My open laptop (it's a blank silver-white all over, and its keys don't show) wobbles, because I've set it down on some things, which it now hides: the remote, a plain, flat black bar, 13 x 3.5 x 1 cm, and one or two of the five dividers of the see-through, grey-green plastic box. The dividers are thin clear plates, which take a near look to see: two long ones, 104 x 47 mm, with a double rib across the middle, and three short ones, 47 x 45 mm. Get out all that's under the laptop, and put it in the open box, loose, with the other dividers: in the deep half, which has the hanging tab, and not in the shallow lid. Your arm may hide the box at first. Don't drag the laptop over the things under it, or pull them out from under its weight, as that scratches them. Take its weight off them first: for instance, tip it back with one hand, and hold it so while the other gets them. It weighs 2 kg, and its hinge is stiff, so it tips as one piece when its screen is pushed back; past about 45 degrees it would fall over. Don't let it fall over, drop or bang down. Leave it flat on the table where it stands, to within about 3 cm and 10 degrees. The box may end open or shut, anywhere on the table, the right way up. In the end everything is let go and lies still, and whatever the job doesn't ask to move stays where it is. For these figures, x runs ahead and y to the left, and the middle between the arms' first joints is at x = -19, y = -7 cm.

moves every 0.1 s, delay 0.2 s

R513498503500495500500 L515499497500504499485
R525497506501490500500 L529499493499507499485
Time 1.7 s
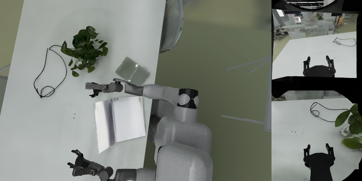C586 R418782266420560498500504600072e552740260 L399746157407526527528501596073e539743126

R533498511502488499500 L536500488498508499490
R522499508501492499500 L523501492499505499500
R521498508501493500500 L523500492499505499485
R526496506500489500500 L531499493500508498485
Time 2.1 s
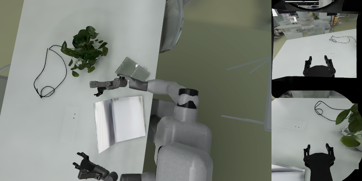C586 R426780268421560488487504599072e559738268 L409746155410527535537501593059e546742120

R533498511501488499500 L536500489499509498490
R521499509502493500500 L523500491499505499500
R521499508501493500500 L523500492499505499484
R526497507501489500500 L531498493499508499484
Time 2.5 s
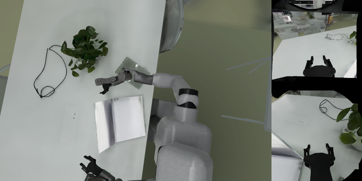C586 R436779271423560477474503596072e567735277 L420745153415529544546500589044e555739113

R532497513502488499500 L536499489498508499490
R521499508501493499500 L523500492499505499500
R519499508501493500495 L523501493499506499483
R523497506500489500495 L531499494499508499483
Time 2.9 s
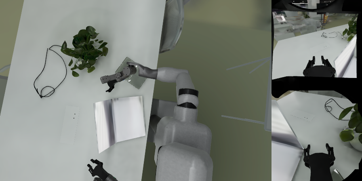C586 R446778273427561467461502592072e573730285 L431745150420531552554500584029e564734107

R527498512501488499500 L537501492498509498489
R516501509501493499500 L523501495499506498500
R516501508501492499500 L521503504498505498488
R520499507501487500500 L527503514497507497488
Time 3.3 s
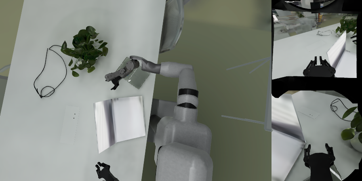C586 R454776276433561458448502585068e577725291 L443744148427532560563500577013e571729102

R519500511502488499500 L527503514497507497495
R518500511501490499500 L518504521496503496500
R518498509501489500500 L512507530495501495500
R520499511501488499500 L511505538496501495500
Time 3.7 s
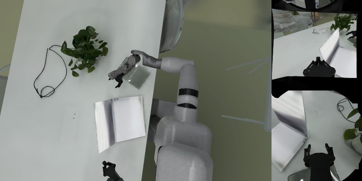C586 R461776278441562448435501576068e577720296 L452746152433538564569500573000e575725100

R512500508501493499500 L506501525498501497500
R510500508501493500494 L503501526499501498500
R515498506501489500494 L501505530497499497500
R517498511501488500500e494480518 L503505539497500496500
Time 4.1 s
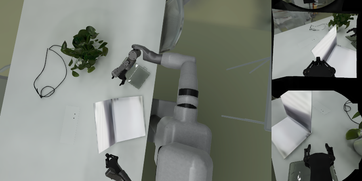C586 R467775281448563442426501567068e577716300 L455748162436545562569500572000e574726100

R510498507501493500500e495481516 L502501527
R512501508502493499500 L502501527498501498500
R516499507501489499500 L502505531496500496500
R516498510500489499500e490482514 L503502538498501496500
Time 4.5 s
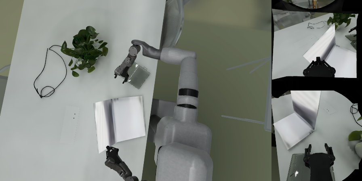C586 R473774283457563435416500555062e575709306 L456751174438551559569500573000e568731104

R509498508500493500500e492480514 L501500526
R510501508502494500495 L501502521499500499500
R509500505501494500495 L501504518497499498500
R508499505501494500500 L502502520498500498500
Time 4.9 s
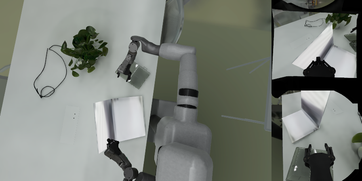C586 R479774286467563430410500543061e572704310 L457753185440556557569500573000e562736110

R506499505501496500500e493484509 L501501516499501498500
R505499504500497500500e493481510 L501502513
R506501505501497499500 L499502509499500499500
R504501503501497499500 L500502508
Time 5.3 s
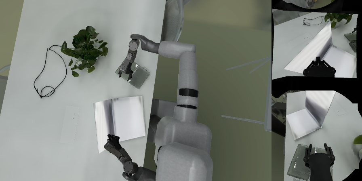C586 R481773287471563428407499537058e571701312 L457754191441559555569500573000e559739114

R503499502500497500500 L500501508
R502499502500497500500e494489506 L501502508499500499500
R503500502e494486507 L501502508
R502500504 L500500505
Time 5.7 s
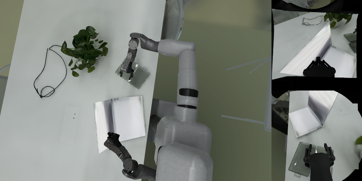C586 R484773288475564427405500533058e569698314 L457754195442561555569500573000e557740117

hold
hold
hold
hold
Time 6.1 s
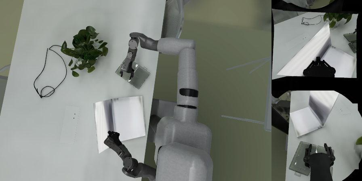C586 R484773288476564427405501532058e568695315 L458754196442561554569500573000e555741118

R506504495500498501500 L486501498
R512508489500496501500 L473501496
R517512484499494499500 L470499494
R517512484499494499500 L474499494
R516511484499495500500e499493503 L480501496
R516511484499495500500e499491503 L484502497
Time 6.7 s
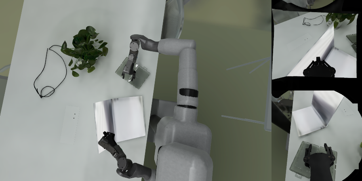C586 R488776285480564426404500526058e568695315 L449755195443561554569500573000e548742119

R518511485500494499500 L483504498
R516510484499495500500 L477507496
R516510484499495500500 L473510495
R517512484499495499500 L472511494
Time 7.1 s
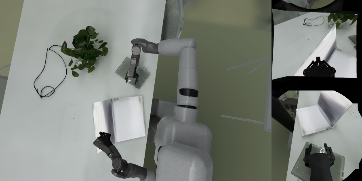C586 R494781279485563424402500519058e568694315 L442756195443561555569499572000e542742119

R516511483499495500495 L472513494
R516511483499495500495 L473515494
R516510484499495500500 L476516494
R513508486499496500500e498499501 L481514495
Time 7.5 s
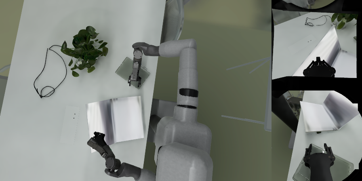C586 R500785273490563423401500513055e569695315 L432761194443561555569500572000e536741119

R511507489499497499500e497497501 L485512496
R506503494 L491507497
R504502495 L493506498
R504503495500498501500 L493506499
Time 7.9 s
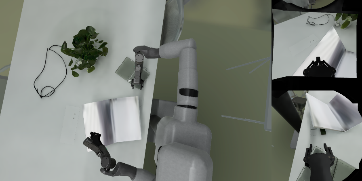C586 R505788269494562422400500508053e569695315 L425766192442561554569500573000e532741120

R507504494 L494507499
R505503494 L495506499
R506503494499498499500 L495506500
R506503495 L495506500
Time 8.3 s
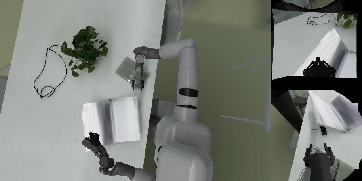C586 R506789267495562422400499506053e569695315 L423768192442561554568500573000e530741120

R504503495 L495506500
R502502497 L497503500
R502501498
R502501498
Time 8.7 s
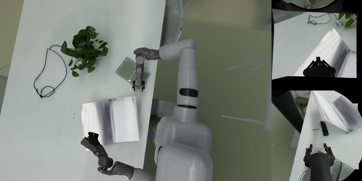C586 R508790266496562421400500505053e569696314 L420770191442561554568500573000e529740120

R502500498
R502500499
R501500499
hold
hold
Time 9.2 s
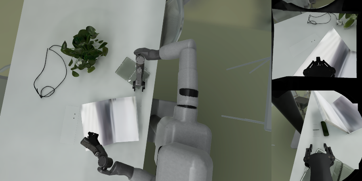C586 R508790265496562421400500505053e569696314 L420771191442561554568500573000e529740120

R489502490500498500500
R477503481
R468501477499498502500
R471505477499498501493
R472509475499498501493
R473509474
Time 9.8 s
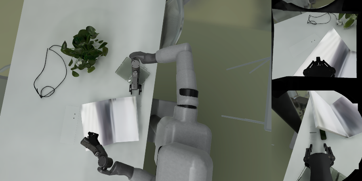C586 R501792259499561421400501501052e565703311 L420770192442561554569500573000e529740120

R480505483e481509494
R491506483e487503498
R498509484
R500509481
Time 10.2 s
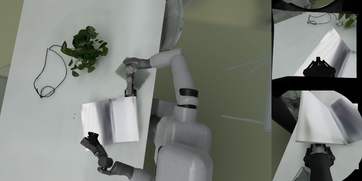C586 R493795250500561420400500500046e559711307 L420770192442561554569500573000e529740120

R499505488
R499503490
R499504490
R500504489
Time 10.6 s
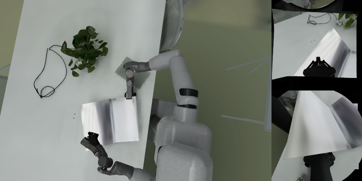C586 R493798244500561421400500500046e557712306 L420770192442561554569500573000e529740120

R500503491
R500503493e495499500
R500504494e494500500
R499505496
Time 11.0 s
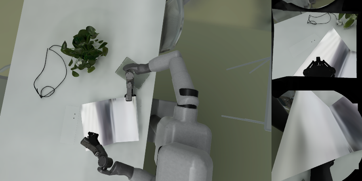C586 R493800241500561421400500500046e557714305 L420770192442561554569500573000e529740120

R498505498
R498502499500500500460
R498501500500500500460
R499501501501500500465
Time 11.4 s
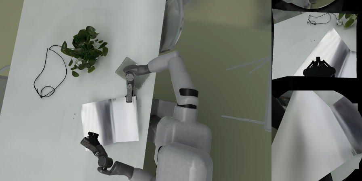C586 R493801239500561420400500500040e556714304 L420770192442561554569500573000e529740120

R499501501501500500466
R499501501500500500466
R499501501500500500466
hold
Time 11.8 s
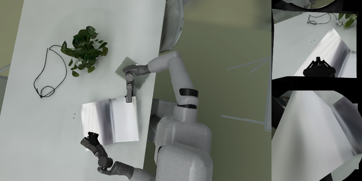C586 R493801239500561420400500500034e555714304 L420770192442561554569500573000e529740120

hold
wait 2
R500490510
R500480518
R500470530
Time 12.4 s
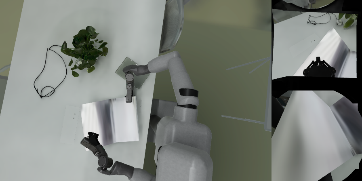C586 R493801239500561420400500500034e555714304 L420770192442561554569500573000e529740120

R501467537
R504474539500502501490
R507482535500505501490
R509489525500505500490
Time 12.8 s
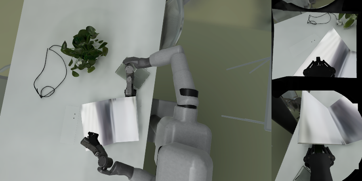C586 R493791252499561421400500501034e558705310 L420770192442561554569500573000e529740120

R510492525500509500490
R512492527499513500490
R514496522499510499490
R514497521499510500490
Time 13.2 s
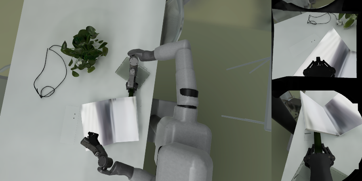C586 R495786265489561422401499513034e564696315 L420770192442561554569500573000e529740120

R514496525499512500490
R516498526500510499490
R516498525500511499490
R516497529499513500490
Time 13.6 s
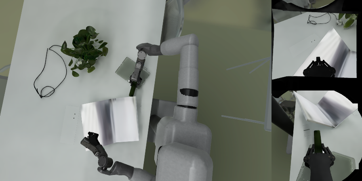C586 R499785274477561424404499528034e568688317 L420770192442561554569500573000e529740120

R517498525500511499490
R517500526500512499490
R516499527499513500490
R516501523500510499490
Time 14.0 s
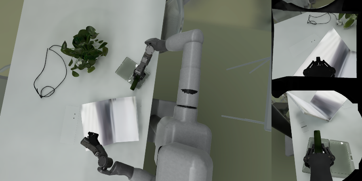C586 R504784287463561430411499546034e570678319 L420770192442561554569500573000e529740120

R511510515500507499490
R507515510499505500490
R505515507499504500490
R502513503
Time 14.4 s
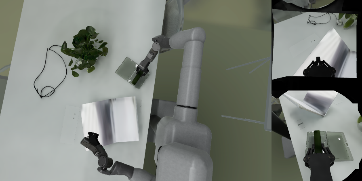C586 R509787296454562436418499557034e570676319 L420770192442561554569500573000e529740120

R500511499
R498508497
R497506498
R497505498
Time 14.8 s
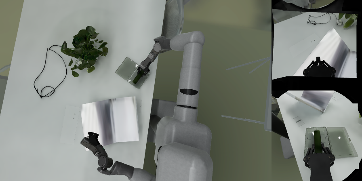C586 R511793297453562437420500559034e572682318 L420770192442561554569500573000e529740120

R497505498
R497505498
R498505498
R497501498
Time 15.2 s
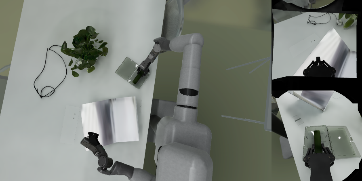C586 R511796297453562437420500560034e572685317 L420770192442561554569500573000e529740120

R497498498
R498498498
R498498498
R498498498
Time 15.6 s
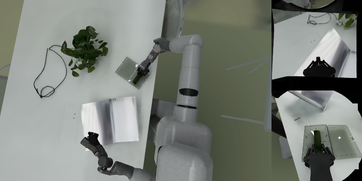C586 R510797297453562437420500560034e572687317 L420770192442561554569500573000e529740120

R498498498
R499498499
hold
hold
hold
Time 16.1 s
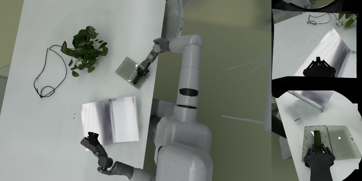C586 R510797297453561437420500560034e572687317 L420770192442561554569500573000e529740120

hold
R500500500499500500514
R500500500499500500512
R499501501500500500510
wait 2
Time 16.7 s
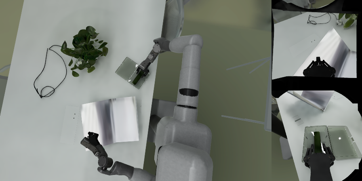C586 R510796297453561436420500559043e572687317 L420770192442561554569500573000e529740120

hold
hold
R500479495500499500500
R500458490500498500500
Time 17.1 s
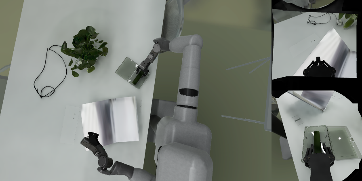C586 R510796297453561436419500559044e572686317 L420770192442561554569500573000e529740120

R503466477501491499506
R504486465501486498506
R499493465500487500500
R496493466500487501506
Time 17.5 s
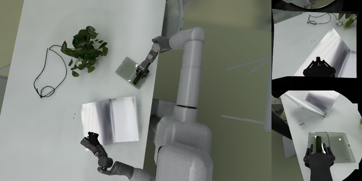C586 R510786291458562433415500553047e570675319 L420770192442561554569500573000e529740120

R497496464501486500505
R496497465500487500500
R495503466500487501506
R496509466500487501505
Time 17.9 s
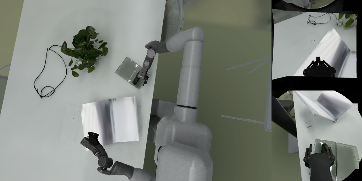C586 R510785277473563428406500535054e570676319 L420770192442561554569500573000e529740120

R495509467499488501500
R496504481499493500500
R496506488500495500506
R498511490501494500506
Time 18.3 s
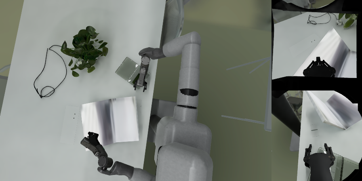C586 R509788265486563424402500519059e570685318 L420770192442561554569500573000e529740120

R498511487500494501500
R498509490500496501500
R499508492500497500500
R500507494500497499500
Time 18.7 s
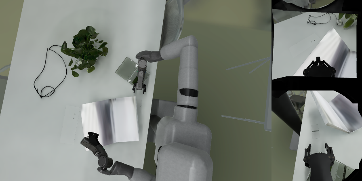C586 R509792261491564424401499511064e569691316 L420770192442561554569500573000e529740120

R500506495500497500500
R499505495500497500500
R500505495500497500500
R500505495500497500500
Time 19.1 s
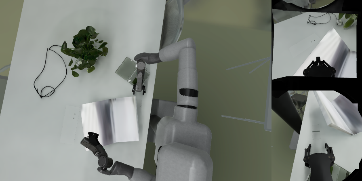C586 R508794259494564424400500507064e568695315 L420770192442561554569500573000e529740120

R501503497
hold
hold
hold
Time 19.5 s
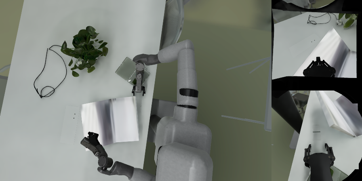C586 R508796257497564423400500504064e567698314 L420770192442561554569500573000e529740120

R501502485500501500500
R501504470500502500500
R503504460499502500500
R503502475
R502503475
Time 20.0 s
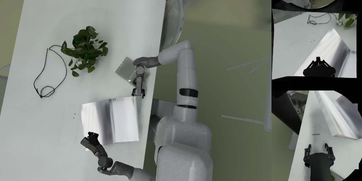C586 R508797250495565424400499506064e567699313 L420770192442561554569500573000e529740120

R500505472
R500504467
R499502481
R499505488
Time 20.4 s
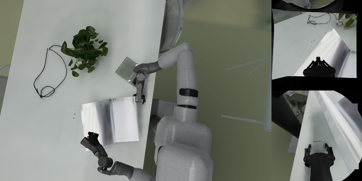C586 R508799240495565424400500506064e567703311 L420770192442561554569500573000e529740120

R499509491
R500509493
R499507498
R499505501500501500464
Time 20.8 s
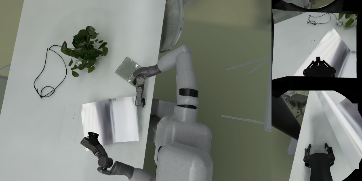C586 R508801235495564424400500506064e567706310 L420770192442561554569500573000e529740120

R501505502501501499463
R501503504502501499474
R500502502501501499483
R501502502501501500483
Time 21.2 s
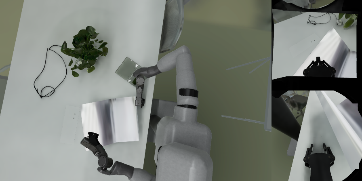C586 R508801234495563423400499506046e567707309 L420770192442561554569500573000e529740120

R501502502501501500483
R501499504
R501495505
R501490509
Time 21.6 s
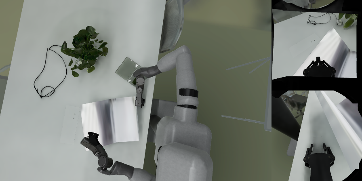C586 R508801234495564423400499506046e567707309 L420770192442561554569500573000e529740120

R501487511
R501492508
R501497501
R501498498
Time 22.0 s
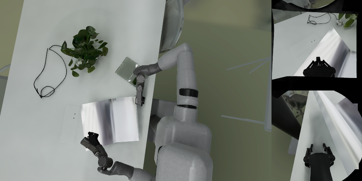C586 R508798238495565424400500507046e567703311 L420770192442561554569500573000e529740120

R501498498
R501498498
R501498498
hold
hold
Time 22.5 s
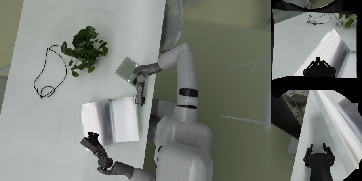C586 R508798238495564424400500507046e568702312 L420770192442561554569500573000e529740120

hold
R501485517
R502470534
R501474542501502500490
R501483537501505500490
R502490531501505499490
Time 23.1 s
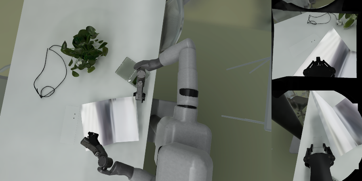C586 R508790246494564423400500508046e569695315 L420770192442561554569500573000e529740120

R501494533501509499490
R500496536501514500490
R503499530502512499490
R504501530501511498490
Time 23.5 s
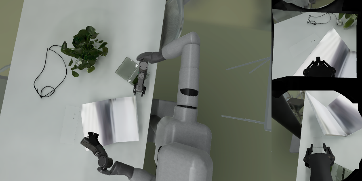C586 R508785257487563424401499516046e570685318 L420770192442561554569500573000e529740120

R501499533500513499490
R502501535501512499490
R503501534501512499490
R501500537501513499490
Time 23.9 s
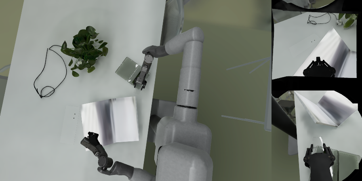C586 R507784271472564428407500536046e570675319 L420770192442561554569500573000e529740120

R502501535501512499490
R502506530501511499490
R503510525501509499490
R502510521500508500490
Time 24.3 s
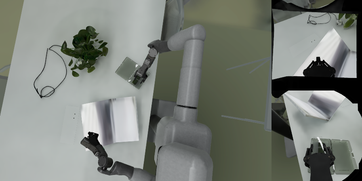C586 R507783285460564434415500552046e569671320 L420770192442561554569500573000e529740120

R501506512500505500490
R502509505
R501512502
R500512501
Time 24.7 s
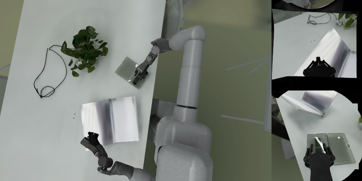C586 R507786291454564438420500560046e570673320 L420770192442561554569500573000e529740120

R498509502
R498508502
R498508501
R499508501
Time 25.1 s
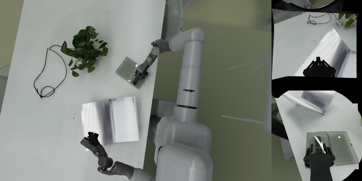C586 R508790291454564438420500560046e571677319 L420770192442561554569500573000e529740120

R499507501
R499504501
R499501501
hold
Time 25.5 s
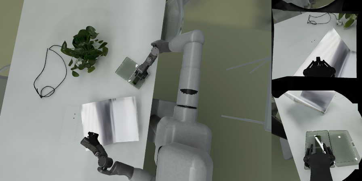C586 R508793291454564438420500560046e571680319 L420770192442561554569500573000e529740120

hold
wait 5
R500501500500500500514 L507493501
R500501500500500500508 L513487502
R500486500500500500505 L519481502
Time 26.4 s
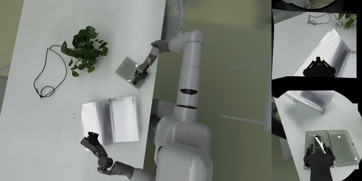C586 R507793292454564439420500560046e571679319 L421770192443561554569500573000e529741120

R500472500 L522479502
R501469500500499500507 L525481502
R503473498500499499508 L526482502
R503485498500500499506 L527485502
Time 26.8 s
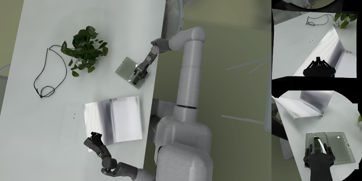C586 R506786292454564439420499560054e570673319 L429763193443561554569500573000e533741120

R503495498 L528486502
R503501498 L525490502
L521493502
L516496501
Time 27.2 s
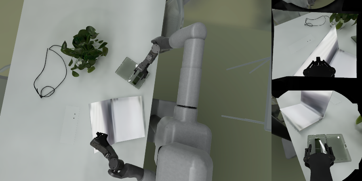C586 R507781292454564439420500560061e568666320 L438757194443561555569500573000e539742119

L513497500
L511498499
L510498499
L510499500499499500514
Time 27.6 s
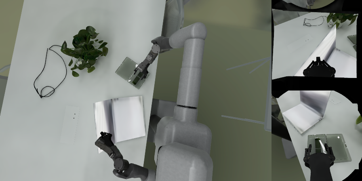C586 R507781292454564439420500560061e568666320 L446754195443561555569500572000e545742119

L511499500499499500507
L516499501500499500519
L518500501500499500514
L514500502500500500511
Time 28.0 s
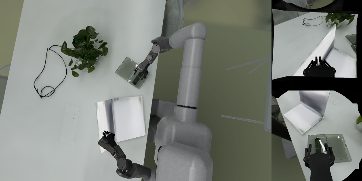C586 R507781292454564439420500560061e568666320 L451754195442561554569500573009e549742119

L510499503501501501520
L510498503502502502518
L511500502502502502529
L510500502502501502520
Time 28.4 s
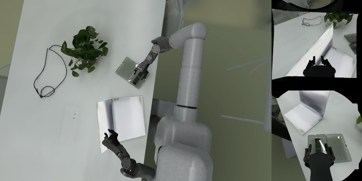C586 R507781292454564439420500560061e568666320 L455753196442561555569500573026e553741118

L508500502502501502512
L508499501502501502520
L508500501502501502518
L507500501502501502512
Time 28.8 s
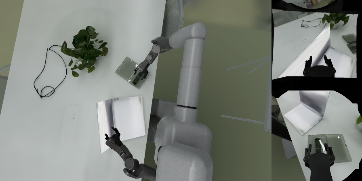C586 R507781292454564439420500560061e568666320 L459753197441557558570500571055e559739116

L504500500e503497493
L502500499
hold
hold
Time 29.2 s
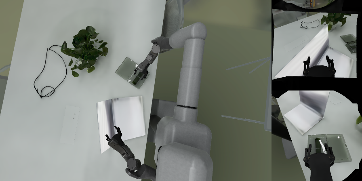C586 R507781292454564439420500560061e568666320 L461753197441554560571500570072e562738113

hold
hold
hold
hold
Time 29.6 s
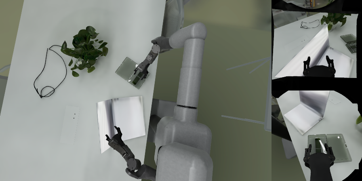C586 R507781292454564439420500560061e568666320 L461753197441554560571500570072e562738113

hold
hold
hold
hold
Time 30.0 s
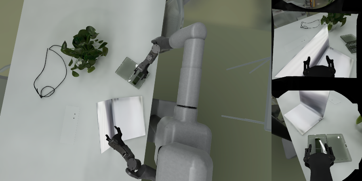C586 R507781292454564439420500560061e568666320 L461753197441554560571500570072e562738113

hold
hold
hold
hold
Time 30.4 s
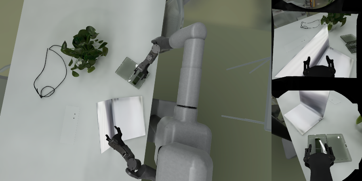C586 R507781292454564439420500560061e568666320 L461753197441554560571500570072e562738113

done
